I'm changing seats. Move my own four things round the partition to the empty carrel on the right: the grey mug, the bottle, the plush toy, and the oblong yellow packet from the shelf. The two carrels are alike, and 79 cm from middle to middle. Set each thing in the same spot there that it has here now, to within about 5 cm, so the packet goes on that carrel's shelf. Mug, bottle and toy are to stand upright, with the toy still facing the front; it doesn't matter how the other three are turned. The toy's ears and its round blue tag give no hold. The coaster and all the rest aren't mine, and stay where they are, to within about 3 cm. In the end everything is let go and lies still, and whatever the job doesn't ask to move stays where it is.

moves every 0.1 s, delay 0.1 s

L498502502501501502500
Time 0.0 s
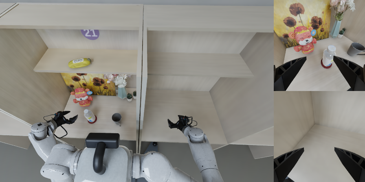C555 R570739351472558576594501535089e579671229 L369738361536557574590498457090e389726253

L497503504503502504500
L493508511505505509500e487494494
L490511516507507513500e482492494
L486518518509510519500
L483520523512512523500
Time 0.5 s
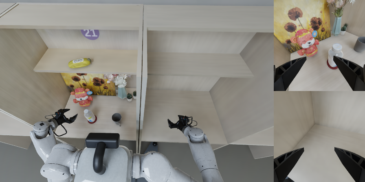C555 R570739351472558576594501535089e579671229 L366741366533555576585517450090e385724252

L481522526512513525500
L481521528512513526500
L481521529512512526500
L481521529511512527500
L481521529510511528500
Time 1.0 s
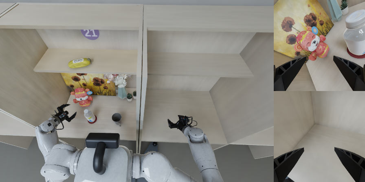C555 R570739351472558576594501535089e579671229 L356751380526551582552564444090e379722258

L481520529510511528500
L483519526509510525500
L484517524507509523500
L488513519506507519500
L490509516505505515500
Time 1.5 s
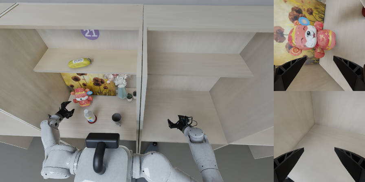C555 R570739351472558576594501535089e579671229 L347761393518546587506588452090e374720267

L493507510502504510500
L496504506501503506500
L498501504501501503500
hold
hold
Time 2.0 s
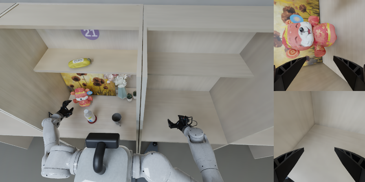C555 R570739351472558576594501535089e579671229 L345763397516545588492589455090e371718270

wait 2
Le489492495
Le477482492
L499502497e472476492
L499503497e472473494
L499502498e471470497
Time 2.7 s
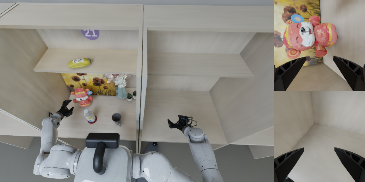C555 R570739351472558576594501535089e579671229 L345763398516544588492590456090e365712269

L499504497e470465499
L497504496e470462503
L496505495e471460506
L494504495e473458510
L492502496e476457514
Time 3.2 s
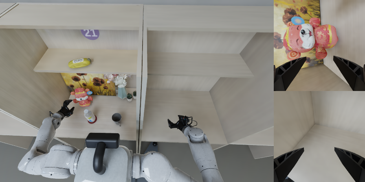C555 R570739351472558576594501535089e579671229 L347763398518545588491590456090e354700270

L490502495e478456517
L489502494e480453522
L488502494e481448528
L484502492499496501500e483444532
L478502490499495501500e484441535
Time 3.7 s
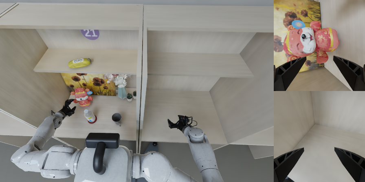C555 R570739351472558576594501535089e579671229 L351763400521544587491590457090e350692275

L472502487499494502500e486444531
L466503485499493502500e487448526
L460503482499492503500e487451521
L455503481498491503500e488455517
L452503479498490504500e489458513
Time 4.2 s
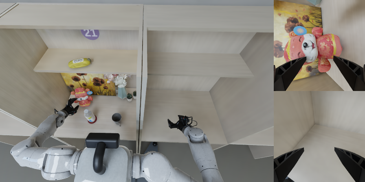C555 R570739351472558576594501535089e579671229 L357763402526543586491590458090e349687281

L449503478498489504500e490462509
L447503478498489504500e490466506
L447503477499489504500e491470503
L449504478499489503500
L450504478499489503500
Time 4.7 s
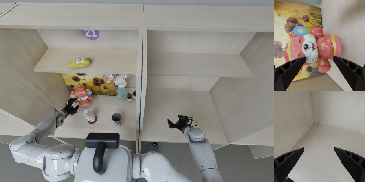C555 R570739351472558576594501535089e579671229 L357762402525544586490590457090e348682284

L455505479498490503500e494482497
L461507480498491503500e495483498
L461504482499492502500
L460503481499491502500
L458506480499490502500
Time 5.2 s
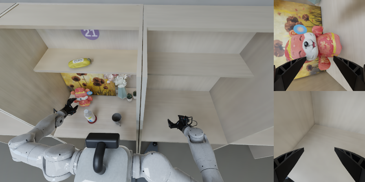C555 R570739351472558576594501535089e579671229 L353762402523544587490590457090e347680285

L473506484498494501500
L485505490499497501500
L490502495
L494502497
L496501498
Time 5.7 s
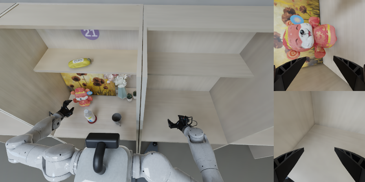C555 R570739351472558576594501535089e579671229 L346763398517545588491589456090e346677284

L497500499
hold
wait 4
L500503505
L500505510
L505510521
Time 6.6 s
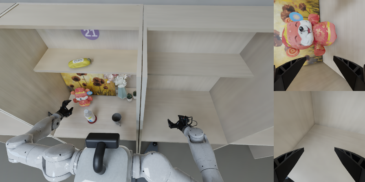C555 R570739351472558576594501535089e579671229 L343764398515545588491589456090e347679285

L508514529
L510515532500503499500
L511515531500504499500
L508510523
L508507515
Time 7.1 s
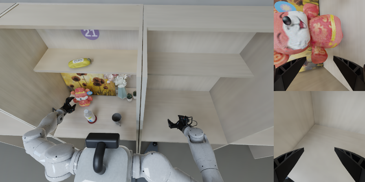C555 R570739351472558576594501535089e579671229 L345770411518545587491589456090e354688295

L505504506500501500460
L504502503500501500460
L504501501500501500460
L504501501500501500460
L504501501500501499460
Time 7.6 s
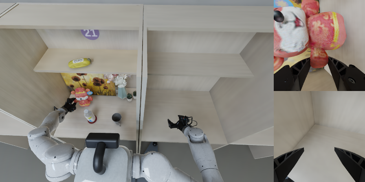C555 R570739351472558576594501535089e579671229 L346771413518545587490589456047e357691299

L504501500500501499460
L503501500500501500460
L502501500500500500460
hold
hold
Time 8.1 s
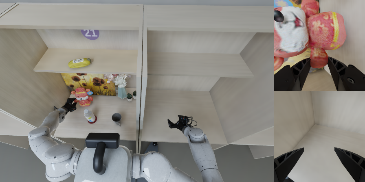C555 R570739351472558576594501535089e579671229 L347771414519545587490589456046e357691299

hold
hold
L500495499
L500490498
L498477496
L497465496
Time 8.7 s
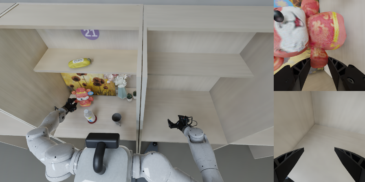C555 R570739351472558576594501535089e579671229 L348770412519546587490589455046e355688297

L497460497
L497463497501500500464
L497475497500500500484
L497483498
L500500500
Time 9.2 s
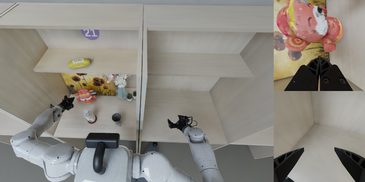C555 R570739351472558576594501535089e579671229 L348756410520546587491589455000e348679290

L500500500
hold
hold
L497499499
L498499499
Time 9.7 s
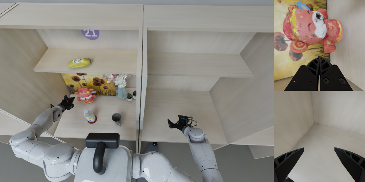C555 R570739351472558576594501535089e579671229 L349755411520545587491589456000e348678289

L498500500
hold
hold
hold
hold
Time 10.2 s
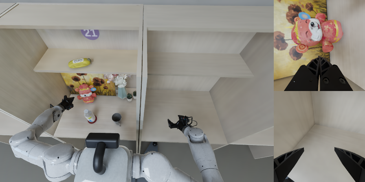C555 R570739351472558576594501535089e579671229 L348755410519545587491589456000e348678289

L502504500500500500540
L504508499500500500540
L506513498500499500540
L505516497499499500540
L507517497499499500534
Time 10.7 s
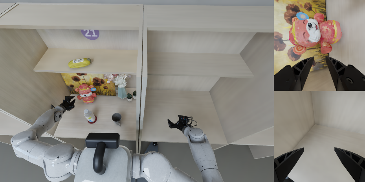C555 R570739351472558576594501535089e579671229 L349758410519545587491589456051e349680290

L506515498500499500519
L506514498500499500506
L503512498
L502507499
L500503499
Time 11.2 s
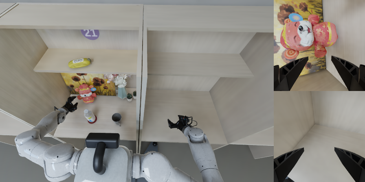C555 R570739351472558576594501535089e579671229 L352764409518546587491589455078e350683291

hold
hold
L500503505
L501506510
L505511518
L506513525
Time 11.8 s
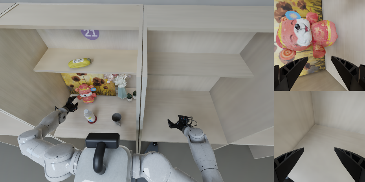C555 R570739351472558576594501535089e579671229 L352767412517546587491589455078e353685294

L507513528
L508512527
L507508520
L505505514
L502502508500500501460
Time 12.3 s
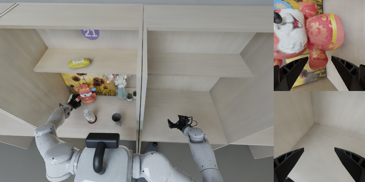C555 R570739351472558576594501535089e579671229 L354773423517546587492589455078e363693304

L502501504500500501460
L501500502500500500460
L500500501500500500460
L501500500500500500460
L501500500500500500460
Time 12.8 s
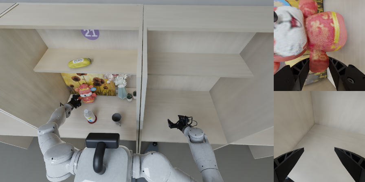C555 R570739351472558576594501535089e579671229 L354773424517546587491589455046e365694306

L501500500500500500460
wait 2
L500495499
L500491498
L499488498
L497485499
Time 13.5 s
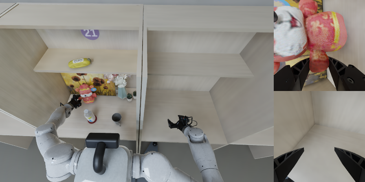C555 R570739351472558576594501535089e579671229 L355772423517547587491588454045e363693305

L497488501
L497493502
L498496502
L499496502
L499496502
L498496502
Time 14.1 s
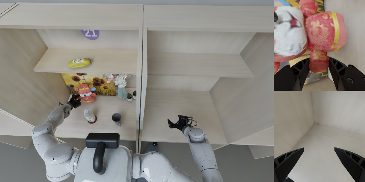C555 R570739351472558576594501535089e579671229 L355770423517547587491588454045e360691303

L498497502
L499498501
hold
hold
hold
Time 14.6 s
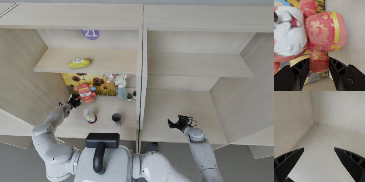C555 R570739351472558576594501535089e579671229 L355769423517546587491589455045e359690303

hold
L500494499
L501488497
L501474493500501500490
L501463490500502500490
L500446488500502500490
L500436485500502500490
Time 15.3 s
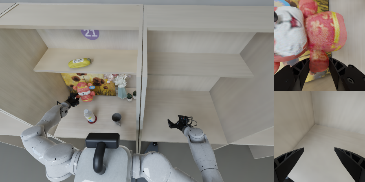C555 R570739351472558576594501535089e579671229 L356758420518547587490589454045e353682296

L504430482501504500490
L506431478501505500490
L517438471501507500490
L526445465501510500490
L537462457500514500490
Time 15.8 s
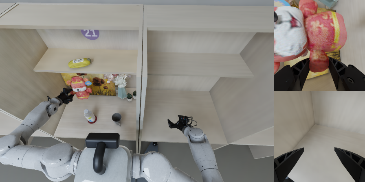C555 R570739351472558576594501535089e579671229 L361726408526546585487589456045e343665279

L542473453500515501490
L547486450500516501490
L549491450500517500490
L549497449499517500490
L549497449499517501490
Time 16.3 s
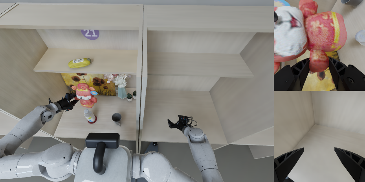C555 R570739351472558576594501535089e579671229 L385714385549545574475589463045e342654263

L551501450499516501490
L552504451499516500490
L554511452499516500490
L554515454499515500490
L555522456498513499490
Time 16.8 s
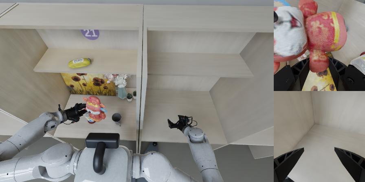C555 R570739351472558576594501535089e579671229 L411715361568545558465589472045e343649256

L554525458498512499490
R500501495499503502489 L556530459498513499490
R501502491499506504489 L557532460499512499490
R502504478498513510493 L558533460498512499490
R502507468497518515500 L559533458498512499490
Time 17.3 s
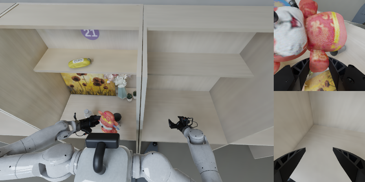C555 R570739348474558578596505528079e576671225 L437728342578546543459589480045e342654263

R504510455497525521500 L557533459498512499490
R504511448497530525500 L558533458498512499490
R505512442498532527500 L558532459498512499490
R504511442499532527500 L557533458498512499490
R506512442500532527500 L557533459498512499490
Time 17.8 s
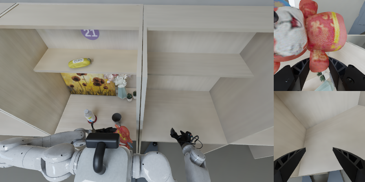C555 R572743325491553584588545482079e556673204 L464744324585546527456589488045e345673280

R505511442502532527500 L557532459498512499490
R504512441504532527500 L560528464499510499490
R503512441505532528500 L563526468499507499490
R497514441506533526500 L569519477499503499490
R489514442507534524500 L573513485499500499490
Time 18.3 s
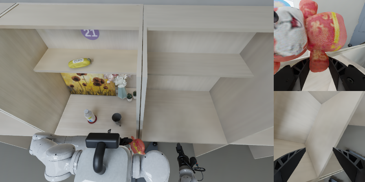C555 R574748296515548587535580450079e526669192 L492760309587547515454588493045e361698295

R480514448507532521500 L575506494499496498490
R475513453507529518500 L575504501499494498490
R475510464507524513500 L569502505499493499490
R478509472505519509500 L563500509500492499490
R485506482503513506500e497484501 L551499508500493499490
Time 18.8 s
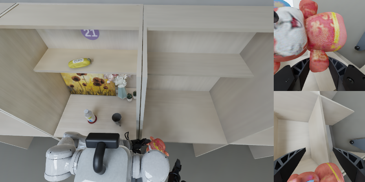C555 R564754274542545579484589457079e499664192 L526764311585547524455589487045e390718301

R490504487502508504500e512484497 L542499505500494499490
R492503495500502503500 L528500502500496499490
R497502498 L519500500
Re511496498 L509500499
Re511496498 L504499499
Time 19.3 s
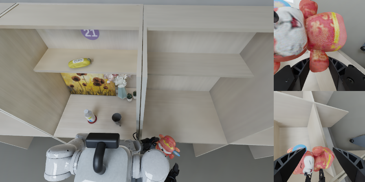C555 R561755269548546575476589461079e498659192 L541764314583546531457589484045e407723300

R498501501 L502499497
L501499497
L501500497
L502500497
L501500498
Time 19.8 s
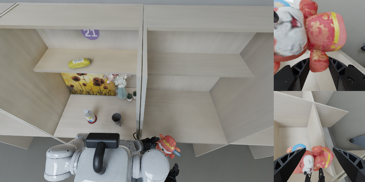C555 R561755269548546575475589461079e500658192 L541764314583546531457589484045e407723300

L501500498
hold
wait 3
R500501504500502500500
R501502508500504500500
R501505519501509500500
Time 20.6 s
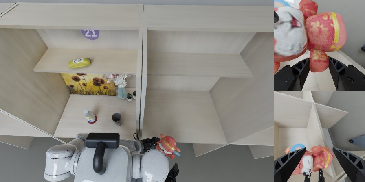C555 R561756270549546574475589461079e501660192 L541764313584545531457589484045e407723300

R502508526501513500500e501523500
R502508530502510500500e511525499
R502509530502504501500
R505509527
R507508526
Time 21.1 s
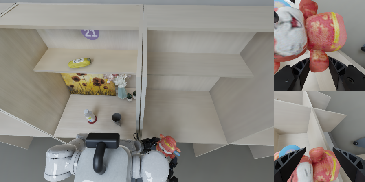C555 R563760282560546566469589466079e502670192 L541764313584545531457589484045e408723300

R507506518e514518501
R505504512e513511500
R502503506500499500460
R500501503500500500460
R500501501500500500460
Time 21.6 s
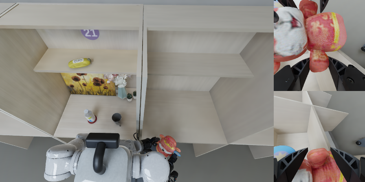C555 R565763288560545566470589466059e507677193 L541764313584546531457589484045e408723300

R500501501500500500460
R500500501500500500460
R500500500500500500460
hold
L499499500500499500534
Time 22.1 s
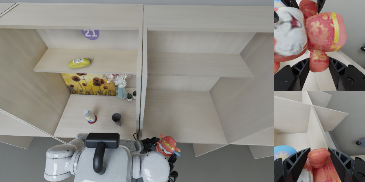C555 R565763288560545566470589466051e507677193 L541764313583546531457589484045e408723300

L499499500500499500534
L499499499500500500529
L498501500500500500509
L493500498500501500500
L488499497499502501500
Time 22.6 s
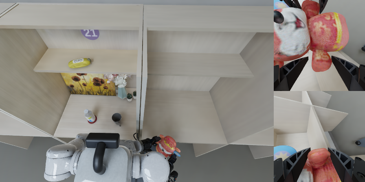C555 R565763288559546566469589466051e506677193 L541763313584545531458589484078e406723300

L475495494500505501500
L465491492500507501500
R503500506 L449490492499507501500
R505499510500498500490 L439489493498507501500
R510497523500496500490 L431494500497504501500
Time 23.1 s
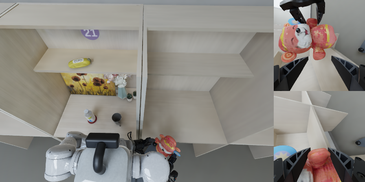C555 R566763289559546566469589466051e508679193 L526758308587545520457589488078e390717301

R514497533500494500490 L428498506495501500500
R518495549501492499490 L426500508494499500500
R520496558501490499490 L426500509494498501500
R518495565502487499490 L427501511492495501512
R516496567501486499490 L427501513490492500512
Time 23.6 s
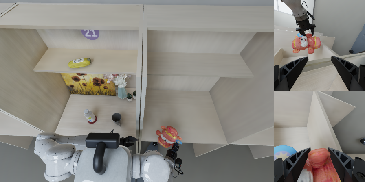C555 R573763311549546574474589462051e522691198 L492755308589544513459589479081e360698293

R511497568501485499490 L427501515488488499507
R507497569501484499490 L428501517486484499500
R505499568500484499490 L430502517483481497500
R504499569501484499490 L432502517481478496500
R503499569501483499490 L431504518480477495500
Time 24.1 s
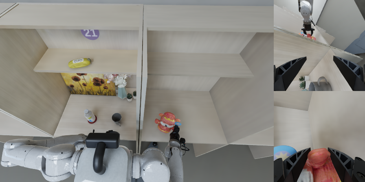C555 R576763345527546585485589457051e545707216 L459753316588542523475582448089e344674278

R503500567500483499490 L431503517481478494500
R505500567500484499490 L430504517482478494500
R504501567500484500490 L431504517482478493500
R505501567499485500490 L431504516482478492500
R506501567499485499490 L431503516482478491500
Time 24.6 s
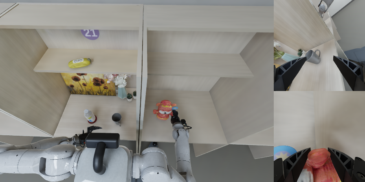C555 R576763379500545589499589455051e562713246 L427752325582539542513559420089e342659268

R506500561500486499490 L433504517482478490500
R506500555500488499490 L434504520483478490500
R505501544500491500490 L439506526485477489500
R504500536500493500490 L442508532486476488500
R503502523499495500490 L454510533487478488500
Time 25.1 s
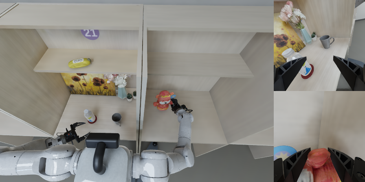C555 R578763406479545587511589456051e565712278 L395753338568538562557525422089e342655266

R503501515 L462510534490480489500
R502501506 L472509529493484491500
L478507524494487492500
L487504517496492495500
L492503511498495497500
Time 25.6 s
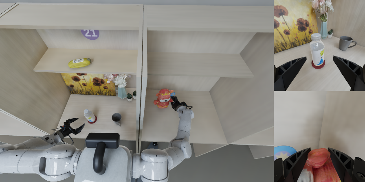C555 R578764411477546586512589456051e563709288 L380757352554538575581502441089e342659269

L496501505
L498501501
hold
hold
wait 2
R500505500 L502502504
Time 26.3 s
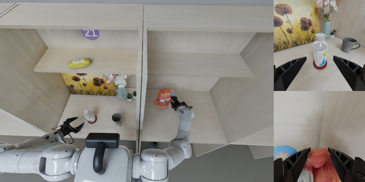C555 R578764411477546586512589456051e563709288 L378757354552538576583500444089e342661269

R500509500 L505504508
R500514500 L512507517
R500515500 L516511523
R500512500 L519511526
R499508500 L519511526
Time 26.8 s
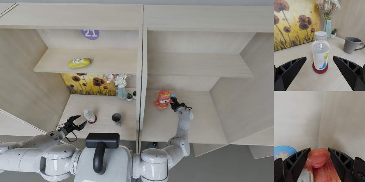C555 R579769411477546586512589456051e561709291 L383761361552538576583499444089e342666273

R499506501 L518510525
R499506500 L517510524
R500503500 L512507517
R500503499 L508504510
R500503499 L503502505500500501460
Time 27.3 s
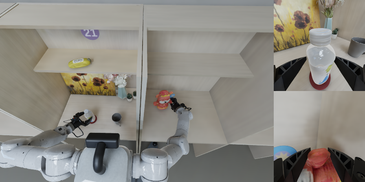C555 R579770411477545586511589456051e560709293 L390766371552538576583499444089e344674278

R500503499 L501500503500500501460
R499503499 L500499501501500500460
R499503499 L501499500501501500460
R500502499 L501500500500501500460
R500502499 L500500500500500500460
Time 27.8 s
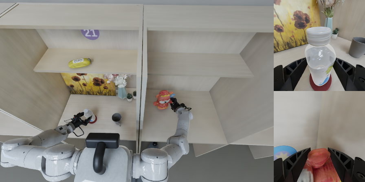C555 R579771411477545586511589457051e560709293 L391766372552538576583500444068e344675279

R500502499
R500502499
hold
hold
R500501499500499500528 L501495500
R500501499500499500528 L501489499
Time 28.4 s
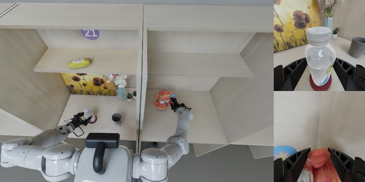C555 R578771411477545586512589456052e560709293 L391766372552538576583500444068e344674278

R500501499500500500524 L502478497
R500496501501500501506 L502469495500501500490
R502494496 L509473488500505500490
R505493491 L515482481500508501490
R511488478 L527492469500513500490
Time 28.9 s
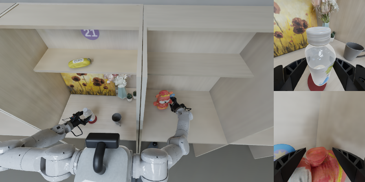C555 R578771410476546586511589456077e561709290 L394756369556538574580500440068e343667274

R515483469 L534498460500517500490
R518479457501499497500 L540502452499519500490
R516477451502497496500 L543502449499520500490
R506483449504492491512 L544501448499520500490
R496487451506488487512 L544501448499520500490
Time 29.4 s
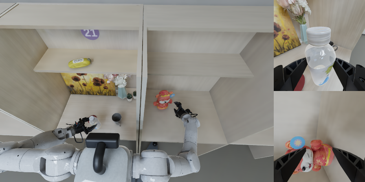C555 R584763390475545586516589458080e570707268 L413754347576538552556500417068e342664272

R485494446508483482507 L544501448499521499490
R480495443510480479500 L545501448499521499490
R476498441511479478500 L548501450499520500490
R475497441512479478500 L550500451499519499490
R474497440513479479500 L554499455499517499490
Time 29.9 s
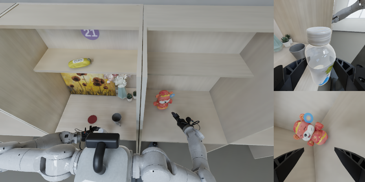C555 R576760363463540584556582486089e577694245 L436755322590538521523500403068e343667273

R475497440513480480500 L558500458499516499490
R476497440514481481500 L563497465500514498490
R476497440515481481500 L565498469500512499490
R476497441515481481500 L567497474500510498490
R476497441516482482500 L569495478499508498490
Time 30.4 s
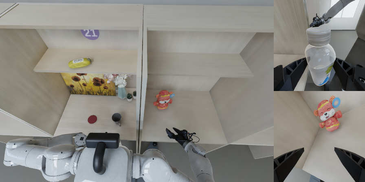C555 R563758333448535578580552530089e575683227 L465756304592539499499500400068e347680281

R475497441517482483500e480492467 L564496483499506498490
R475498440517483483500 L560494486500505498490
R468500445516483486500 L547497490500504499490
R460503448514483488500 L538497492500503499490
R450506457511483492500 L524500496
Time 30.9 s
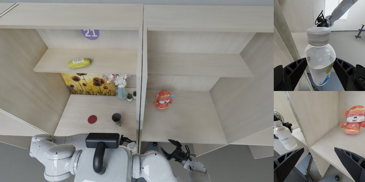C555 R548758304434531568574512566089e566679213 L493755297592538490490499400068e358698292

R443509463508484496500 L516499497
R442509475504487499500 L507501499
R445509483501490500500 L502501499
R454507489501491500500 L500502500
R463505492501493501500 L499502500
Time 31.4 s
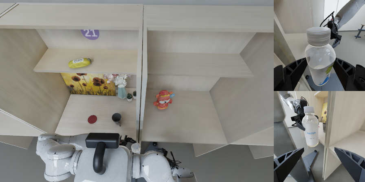C555 R521763289421530553556500583089e558680207 L498754296592537490489499401068e363702294

R476503495500496501500e490510496
R484502497500497501500e491508496
R492501499
R497500500
hold
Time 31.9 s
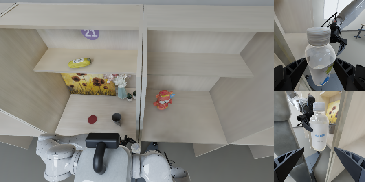C555 R512764287418529549551500586089e555684205 L498755296592538490489499401068e363702294

hold
R495501502
R491501505
R482501511
R474501516
R470500518
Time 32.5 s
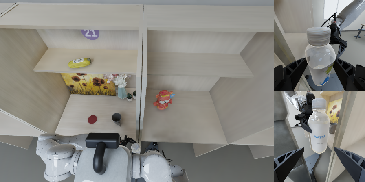C555 R507765290418530548551500586089e553686206 L498755296592538490489499401068e363702294

R471501517
R473501515
R474501515
R481501511
R488500506
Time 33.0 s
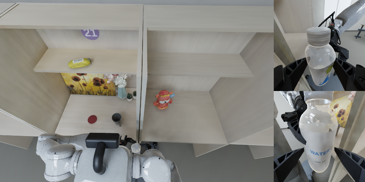C555 R494766298418530548551500586089e549693207 L498755296592538490489499401068e363702294

R495500502500500500460
R497500502500500500460
R499500501500500500460
R499500500500500500460
R499500500500500500460
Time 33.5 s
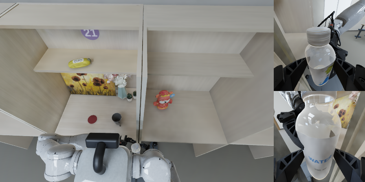C555 R492766299418529549551500586067e548695207 L498755296592538490489499401068e363702294

R499500500500500500460
L500500499500501499524
L500500499500501499524
L499500500501500500519
L498499500
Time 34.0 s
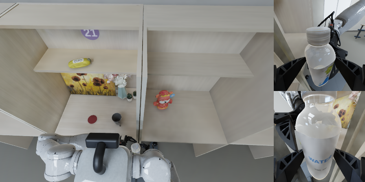C555 R492766299418529549551500586067e548695207 L498755296592537490489499401088e362702294

R506499500 L493499500
R511499499 L488499501
R525499498500501500490 L473497504500499501500
R536500496500502500490 L460495506
R551501495499503499490 L445495509501498502500
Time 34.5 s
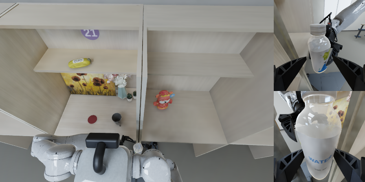C555 R498765299418528550552500586067e551693208 L490754296592538490490499401089e357696291

R561500494499504498490 L435496512501497502500
R567500500499505498490 L437497517501492504460
R568501506499505498490 L443499522500488506460
R566502518500506498490 L459498529498481506460
R564502527500508499490 L469501536497474507476
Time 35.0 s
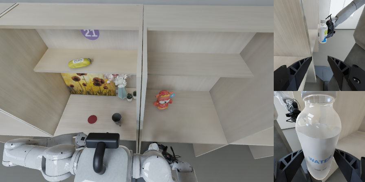C555 R528764299422529556559501581067e559688211 L463752305590543503504499400050e345676279

R557502538500509499490 L478501539495468508489
R552504545500510499490 L481503543493464509500
R545504552501511499490 L485501543492464507500
R540506555500511499490 L487501544491464505500
R538505556500510500490 L490500545491463503500
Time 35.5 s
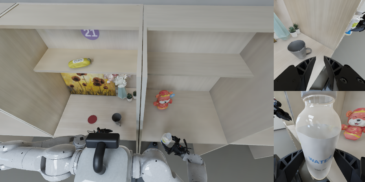C555 R554766320434530569572500569067e567695224 L450755329564559548563494423033e344672277

R538504557501510500490 L491499546491463503500
R539504556501511499490 L494498542491467501500
R538504556500511499490 L495496541492469499500
R535503551500510500490 L495498536494474499500
R532503546500509500490 L498497530496480499500
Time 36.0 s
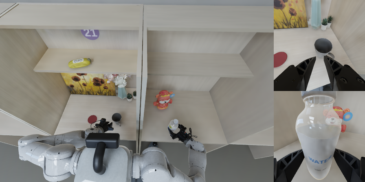C555 R573769348448529580584500554067e570704241 L442756350523573564597490477033e351688288

R526503536500508500490 L499498520498487499500
R521502529501506500490 L500498514499492499500
R513502519500504500490 L500500507499496499500
R508502512 L501498505
R504501505 L500499502
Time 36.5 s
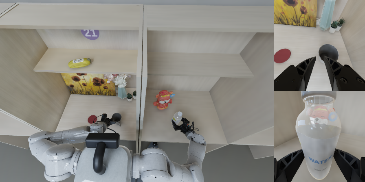C555 R583770363457529585589500545067e570709255 L441756357512576564599489494033e357695294

R502500501 L500499502
L500499502
L500499502
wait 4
R501505500 L501505503
R501509500 L502509506
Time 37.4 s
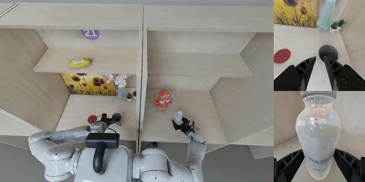C555 R584770364457529585589500545067e570709256 L441756357512575565599488495033e358695294

R500513501 L504519511
R499514501 L505527515
R500512501 L504530516
R500509500 L504529515
R500506501 L503521509
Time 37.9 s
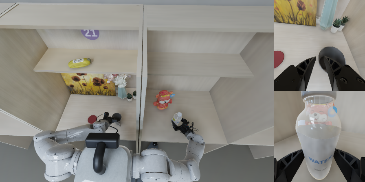C555 R584776364457529585589500545067e568711261 L443766365512575565599488495033e361699296

R499506501 L502514504
R499503501 L502507501500500500467
L501504499500500500467
L501503498500500500482
L501503498499500500495
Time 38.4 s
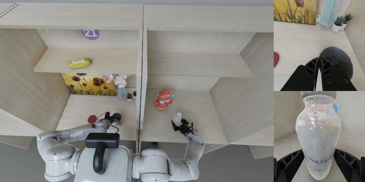C555 R584778364457529585589500545067e567712262 L443771368512575565599488495006e363701297

L501503498499500501495
L500502497499500501496
L500502497
L500502498
L500502498
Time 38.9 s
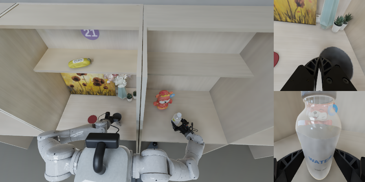C555 R584778364457529585589500545067e567712262 L443771368512575566599488496006e364701297

L500502498
R501500500500501500524 L500497498
R501500499500501500524 L500491498
R500501498500500500520 L500479498500501500496
L500468500501502499496
R504499495 L503471495502507499496
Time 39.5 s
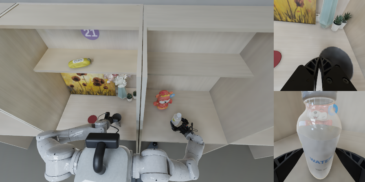C555 R584778364457530585589500545089e567712261 L443767365512576563599489494006e362699297

R506497491 L504480488502511500496
R512496477 L505490474501518500496
R517493468 L507495466501524499496
R523492457 L505499456501529500496
R525490452 L505500451501532501496
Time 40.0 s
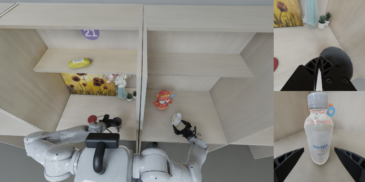C555 R589776353457529586589501545089e569710255 L448761353533575557592487463006e354690292

R516492452499498499500 L505500448500533501496
R505493456499496499500 L506499450500533501496
R485494461500492499500 L508499452501533501496
R470495464500489499500 L512499452501533500496
R456495463499486500500 L523501455501532500496
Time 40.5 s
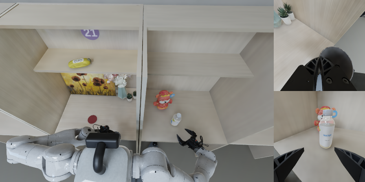C555 R589772332450530582585500552089e571703242 L453762325560576526553488416006e347679284

R448495460499484500500 L534502459501531500496
R444495458499483499500 L550504467501526499496
R444495458499483499500e500476473 L559506474501522498496
R444496460499484500500e500478477 L562505480501517497496
R443498460499484500500 L559505487501513498496
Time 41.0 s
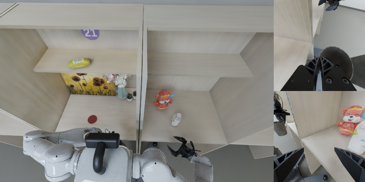C555 R563770312430531564568500574089e569695227 L472766306564576496510487401006e355689295

R441499464499484500500 L549503492501509498496
R440501467499485500500 L541501495501507498496
R438504472500485500500 L526501498501504499496
R436507474500486501500 L518499500501503499496
R440507480500488501500e485510490 L509499501
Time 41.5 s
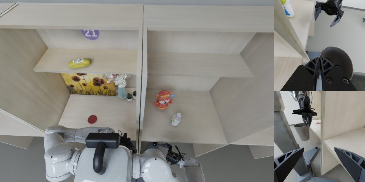C555 R533772296416533542545500590089e566690220 L491769302564576488497487401006e370702306

R445508484500490501500e485513492 L504498501
R456506491501492501500 L502498502
R464505492501493501500 L501498502e501495506
R476503495500496501500 L501498502e501494507
R484501497500498501500 L502497503
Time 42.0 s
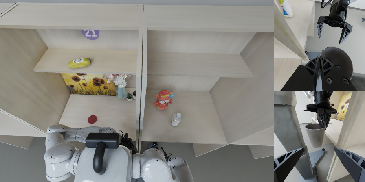C555 R510775289410533528530500595089e561695217 L492769301564576487496487401006e372702307

R493500499 L502498502
R497500499 L502499501
L501499500
hold
hold
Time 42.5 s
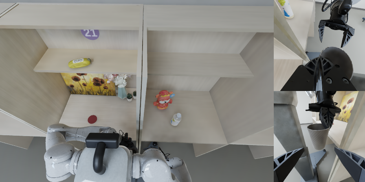C555 R508776288409533527529500596089e560696217 L492768302564576488495488401006e372701308

hold
hold
R495501502
R490503503
R479506506
R470508509
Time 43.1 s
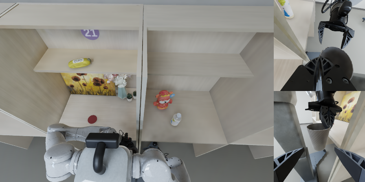C555 R505777289410533527529500596089e559697217 L492768302564576488496488401006e372701308

R465505511
R466503511
R468502509
R470502509
R478501507
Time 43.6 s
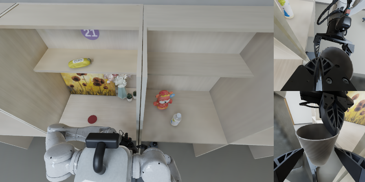C555 R489780294410533527529500596089e553704218 L492768302564576488496488401006e372701308

R486500505
R494500502500500500460
R497499501500500500460
R499500500500500500460
R500500500500500500460
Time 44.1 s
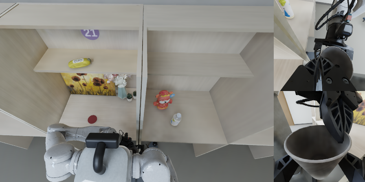C555 R484780295409533527528500596072e550707218 L492768302564576488496488401006e372701308

R500499500500500500460
R500499500500500500460
L500500499500500500526
L500499499500500500526
L500499500500500500518
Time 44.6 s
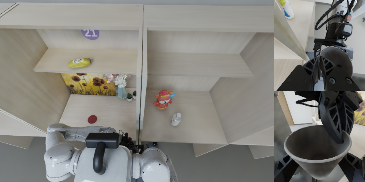C555 R484780295409533527528500596072e550707218 L493768302565575488496488401020e372701308

L500499501
L497494502
L495489502
R505500500 L489477506
R511499499 L484468508e482476501
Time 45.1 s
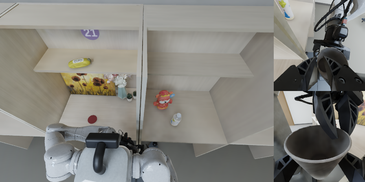C555 R484780295409532527529500596072e551706218 L491765301565575487495487401030e370698307

R526497497500502500490 L475466516502497496500e469467491
R537496496500504500490 L466470522503495493500
R552495494499504499490 L452477528503493491500
R562493493499505498490 L445478532504492488500
R569493495500507498490 L439477536504490489500
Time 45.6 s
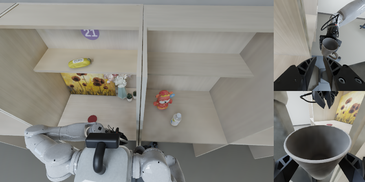C555 R501777294411531532534500594072e556700217 L477748309575565492499489401030e354682297

R570493496500508499490 L439475536504489491500
R571496503499511498490 L443469536504489493540
R571497509499513498490 L445465536503489495540
R567498517500517499490 L450458536504489496540
R566500524500520499490 L453455536504489498527
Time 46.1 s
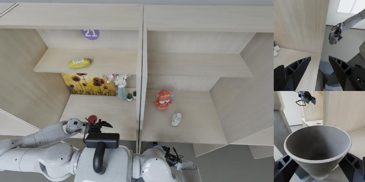C555 R535773295419532549552500586072e564692218 L451732324585551507513492401069e342662272

R562501530500523499490 L455452535503490499515
R561501534500524499490 L456450535503491499500
R559501535500525499490 L456450535504490499500
R559501534500525499490e493514504 L456450535504490499500
R558500534501525500490e493515505 L456449534503490499500
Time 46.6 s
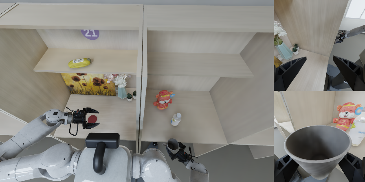C555 R566774311446534577582500557072e564695220 L430707340585547522528494404089e343653257

R559499535501525500490 L457449534503490499500
R558500535501525500490 L457448533504490499500
R558499535501525500490 L457448532504491499500
R558499534501525500490 L457448532503491498500
R558498534501524499490 L459448533503491498500
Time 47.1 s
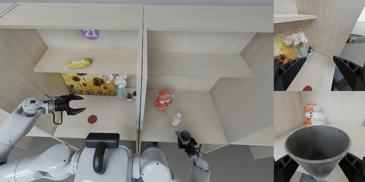C555 R596775328486534593599500515072e562702225 L409682355582544537542496409089e343653254

R557499534501524500490 L460448534504490498500
R557499535501524500490 L461449536504490499500
R556499535501524500490 L463453541503490499500
R556499535501524500490 L465455546504489498500
R551499533501522500490 L469462552503488498500
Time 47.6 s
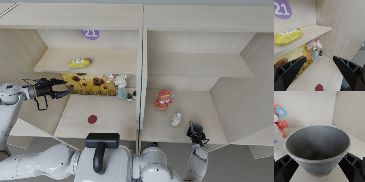C555 R627775344528533590595500470072e562710237 L389659374575541552558498418089e342656265

R547499530501520500490 L472467556502488499500
R537499524500516500490 L479474557502489499500
R530499520500512500490 L484478554503490499500
R520499513500508499490 L489485545502492499500
R513499508500505499490 L493489537501493499500
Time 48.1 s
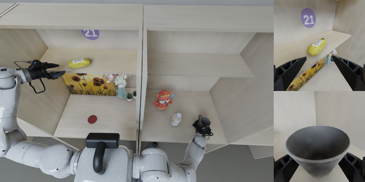C555 R647775356554533578582500443072e563715255 L377647400563539567573500432089e345659287

R506500504 L496494526501495500500
R502499502 L498497516500497500500
L498498508
L498498503
L498499501
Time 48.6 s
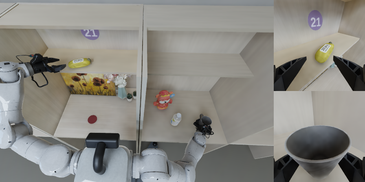C555 R649775357556533576580500441072e563715258 L375644410559538571577500436089e348658295

L498500501
L498501501
L498500501
hold
hold
hold
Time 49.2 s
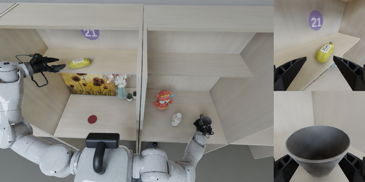C555 R649775357556533576580500441072e563715259 L375644410559538571577500436089e348658296

hold
R500504500 L503504503500501500500
R500509500 L506508505500503500500
R500513500 L513518510500508500500
R499516500 L518525514500511500500
R499514500 L523526516499513500500
R498511500 L525522516499514500500
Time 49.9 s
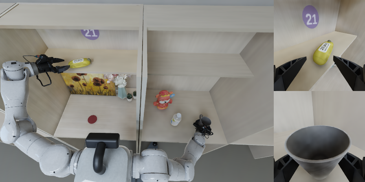C555 R649779357556532576581499441072e563716263 L380651414567538564569500427089e351659302

R499508500 L525514515500513499500
R498507500 L524510514500513499500
R499505500 L517505510500509500500
R498503500 L512501507500505500500
R498502500 L505499503501503500460
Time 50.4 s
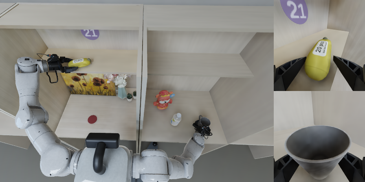C555 R650782357556533576580499441072e562716265 L390658420579538549553499415089e362656316

R498502500 L502500502500501500460
R499502500 L501500500500500500460
R499502500 L501500500500500500460
L500500500500500500460
L500500500500500500460
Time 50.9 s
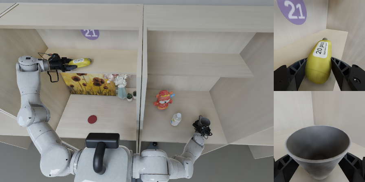C555 R649782357556532576580499441072e562716266 L391658421579538548552500414056e364655318

L500500500500500500460
hold
R499501499500500501518 L500494500
R499501499500500500518 L500488500
R499500499500500500516 L502480495501501500490
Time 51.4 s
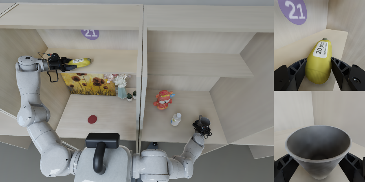C555 R649782357556533576581500441080e562716265 L391657421579538548552499414056e363655318

R501499499 L503476491
R497498494 L506483478501503500490
R494497490 L507492466500505500490
R485496479 L509501450500506500490
R479493471 L511505441500507500490e465511449
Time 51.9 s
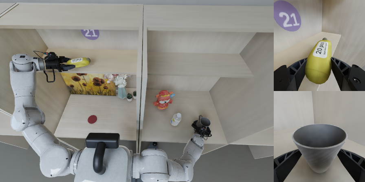C555 R647782354556533576580499441089e561716259 L395649410582537543547500411056e358655310

R469492458 L512508434500508501490e469507445
R463488451 L512510433499508502490
R459485452500495501500 L517513433499508501490
R459480458500490501500 L519519436499508501490
R459472467500483500500 L521530440499508501490
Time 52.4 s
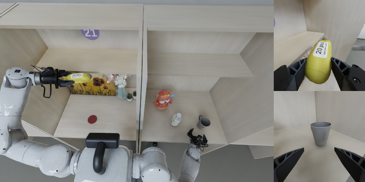C555 R629777333552534579583500445089e554712230 L403653377588537530532500405056e345658285

R456467473500477500500 L523536445500508500490
R456463475500474499500 L525546451499507501490
R455462475499472499500 L527550456498507501490
R454462475498472499500 L528553458498507500490
R455461476499472499500 L528553460498507500490
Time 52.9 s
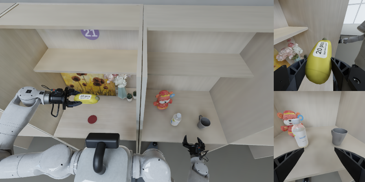C555 R605761319513534593599501486089e554693210 L417672352591537518519501402056e342657264

R454462476499472499500 L529553460498507500490
R455462476499472499500 L529553461498507500490
R454462476499471499500 L529553460498507500490
R455463477499472499500 L529552460498507500490
R453463477500472499500 L531550459498507500490
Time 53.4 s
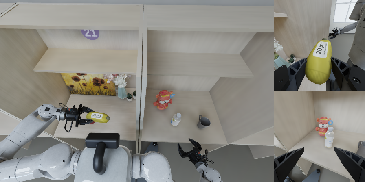C555 R580742306465536586593501537089e556675204 L431698333592538506506501400056e342655258

R452464477500472499500 L533549459498507500490
R448471477499474499500 L539546460498507499490
R443476477500475499500 L544543461498508499490
R438487477500477499500 L551536463498508499490
R436495479500480499500e499475499 L556531465499507499490
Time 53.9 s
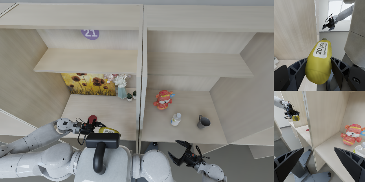C555 R553728294430537561565500576089e556663202 L449722315592539496495501400056e342659266

R438501482500484500500e500477501 L561524468499507499490
R441507483499487501500 L565519470498507498490
R452507488500490501500 L563511474499506498490
R461505490500492501500 L559508476499505498490
R475503494500495501500 L548504482499504498490
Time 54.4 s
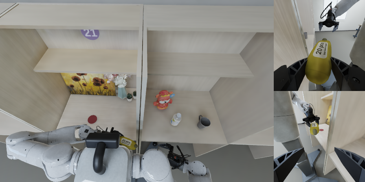C555 R526730286418538542545500589089e554657201 L478734303591539488487500401056e347675289

R484501497 L538504485499504499490
R493501499 L525503491
R496499500 L517501494
L507501497
L503500499
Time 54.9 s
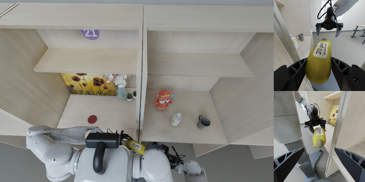C555 R520731285416538539542500591089e554658201 L492736298591538484483500401056e356686300

hold
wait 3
R496501502
R493503504500499500500
R483505509500498500500
R475507514501497500500
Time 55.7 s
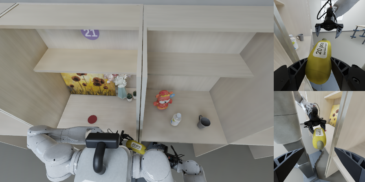C555 R518732286416538539542500591089e554659201 L493736298591538484483500401056e356687300

R469505514501497501500
R469504513
R471503512
R473503510
R480501507
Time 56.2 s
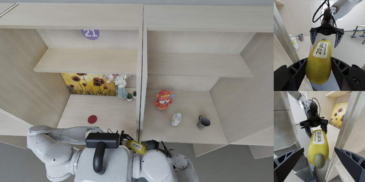C555 R505735293415538537540500591089e558665203 L493736298591538484483500401055e356687300

R487500504
R494500502500499500460
R497500501500499500460
R499500500500500500460
R499500500500500500460
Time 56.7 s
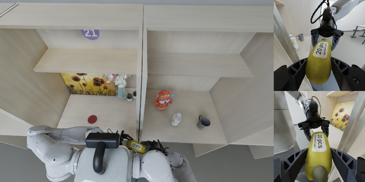C555 R500736295415538537540500592055e559668205 L493736298591538484483500401055e356687300

R499499500500500500460
R499499500500500500460
R499499500500500501460
R500499500500500501460 L499500499500500500530
R500500500 L498500500500500500530
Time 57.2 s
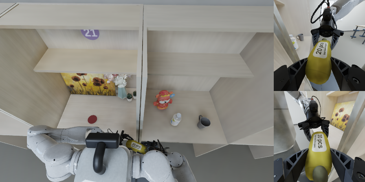C555 R500736295415538537540500592051e559668205 L493736298591538484483499401057e356687300

L498500500500500500524
L498500500500500500505
R506499500 L493500500
R512498499500501500490 L488499501
R527497498500503499490 L475498503500499500500
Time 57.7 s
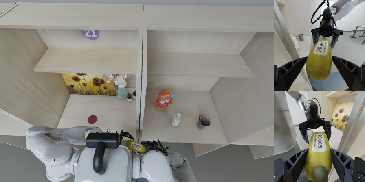C555 R501735295415537537540501592051e559667204 L491736298591537484484499401083e354685298

R538495497500504499490 L464497504501498500500
R554493497500506498490 L449498507501496501500
R564491497500507498490 L440496508500496501500
R569486502499508498490 L439497509500495502500
R568480508499508498490 L443498510501495502500
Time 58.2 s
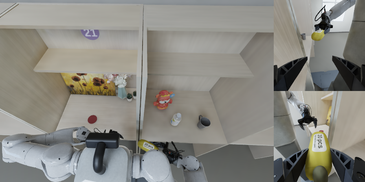C555 R524730293418537544547500588050e557661203 L469733300592536487487499401083e345671282

R562471517500508498490 L454498508501496501500
R556465524500508498490 L461500508500497502500
R546460531500507499490e516484514 L474499505
R539456536500507499490e518484516 L483500505501498501500
R534455539500507498490 L492500503
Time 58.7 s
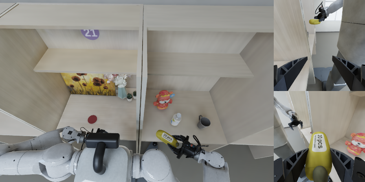C555 R551713304425537555559501581050e562657207 L451732303592537491491499400083e342659267

R533453540501507498490 L496501501
R532452541501507499490
R531451541500507499490
R531451541500507499490
R531451542501507499490
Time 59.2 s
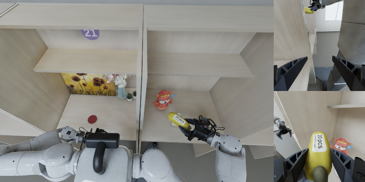C555 R567689324433538564569501572050e571654216 L450732303592538492492500400083e342658266

R531451542501507499490
R530450542501507499490
R530451543502507500490
R529452545502507500490
R526458551501508499490
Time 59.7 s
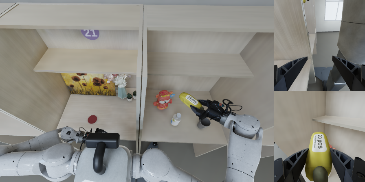C555 R583665345442539572578501562050e581654233 L450732303592538492492500400083e342658266

R522462557501508499490
R514472563501507500490
R509478567502507501490
R503488570502507501490
R499492571502507501490
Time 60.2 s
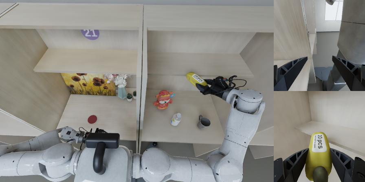C555 R593652375454540579587500550050e588659262 L450732303592538492492500400083e342658266

R496496565502506502490
R495496559502505502490
R498498547500505501490
R497499539500504501490
R499499525
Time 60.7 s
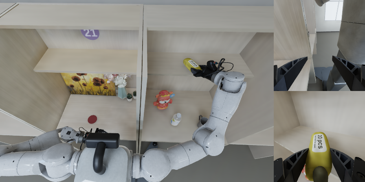C555 R593651405463538585592500540050e583662289 L450732303592538492492500400083e342658266

R499500515500502500490
R501499507
R500500502
hold
hold
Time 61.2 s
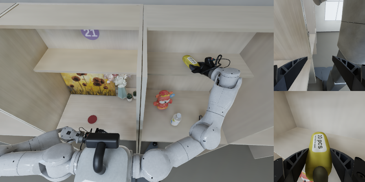C555 R592651410465538585592500538050e581660294 L450732303592538492492500400083e342658266

hold
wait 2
R501504500
R501508500
R501512500
R500514500
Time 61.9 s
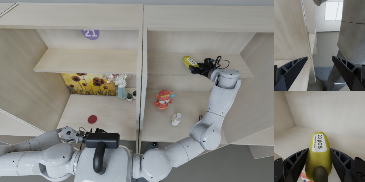C555 R593654410465538585593500538050e581661294 L450732303592538492492500400083e342658266

R500511500
R500508499
R500505500
R500505500
R500502500
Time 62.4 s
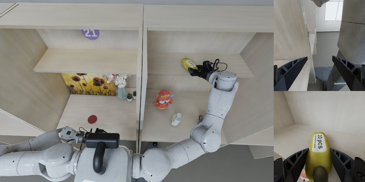C555 R593658410465538585593500538050e582664292 L450732303592538492492500400083e342658266

hold
hold
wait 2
R500501499500500500540
R500501499500500500540
R501501499500500500533
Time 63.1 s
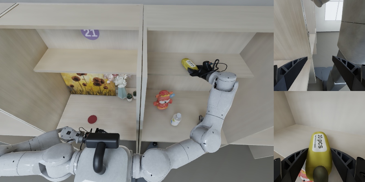C555 R593659410465538585592500538066e582664291 L450732303592538492492500400083e342658266

R500499499500500500514
R502497495
R503496492
R508492482
R511489473
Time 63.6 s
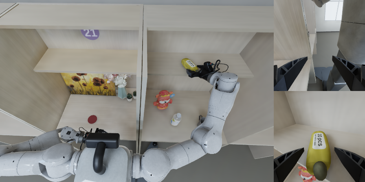C555 R594658407465538585592500538089e583664289 L450732303592538492492500400083e342658266

R518485462
R520483455
R521483455
R519484459
R515486467
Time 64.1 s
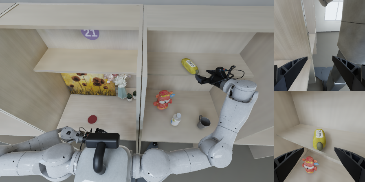C555 R602651388465539585592500538089e587661276 L450732303592538492492500400083e342658266

R513488473
R508492482
R505495489
R502498495
R501499498
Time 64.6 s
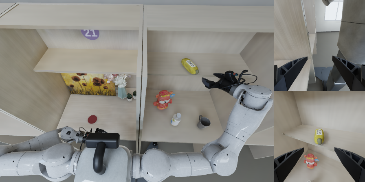C555 R606646378465538585592500538089e588660269 L450732303592538492492500400083e342658266

hold
hold
hold
hold
hold
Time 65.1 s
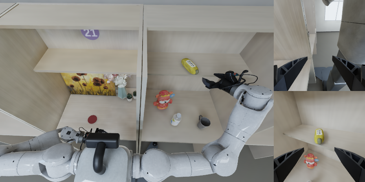C555 R606646378465538585593500538089e588660269 L450732303592538492492500400083e342658266

hold
hold
hold
hold
hold
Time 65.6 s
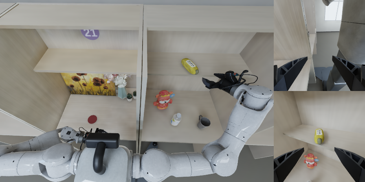C555 R606646378465538585593500538089e588660269 L450732303592538492492500400083e342658266

hold
hold
hold
hold
hold
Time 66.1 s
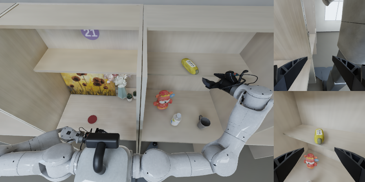C555 R606646378465538585593500538089e588660269 L450732303592538492492500400083e342658266

done
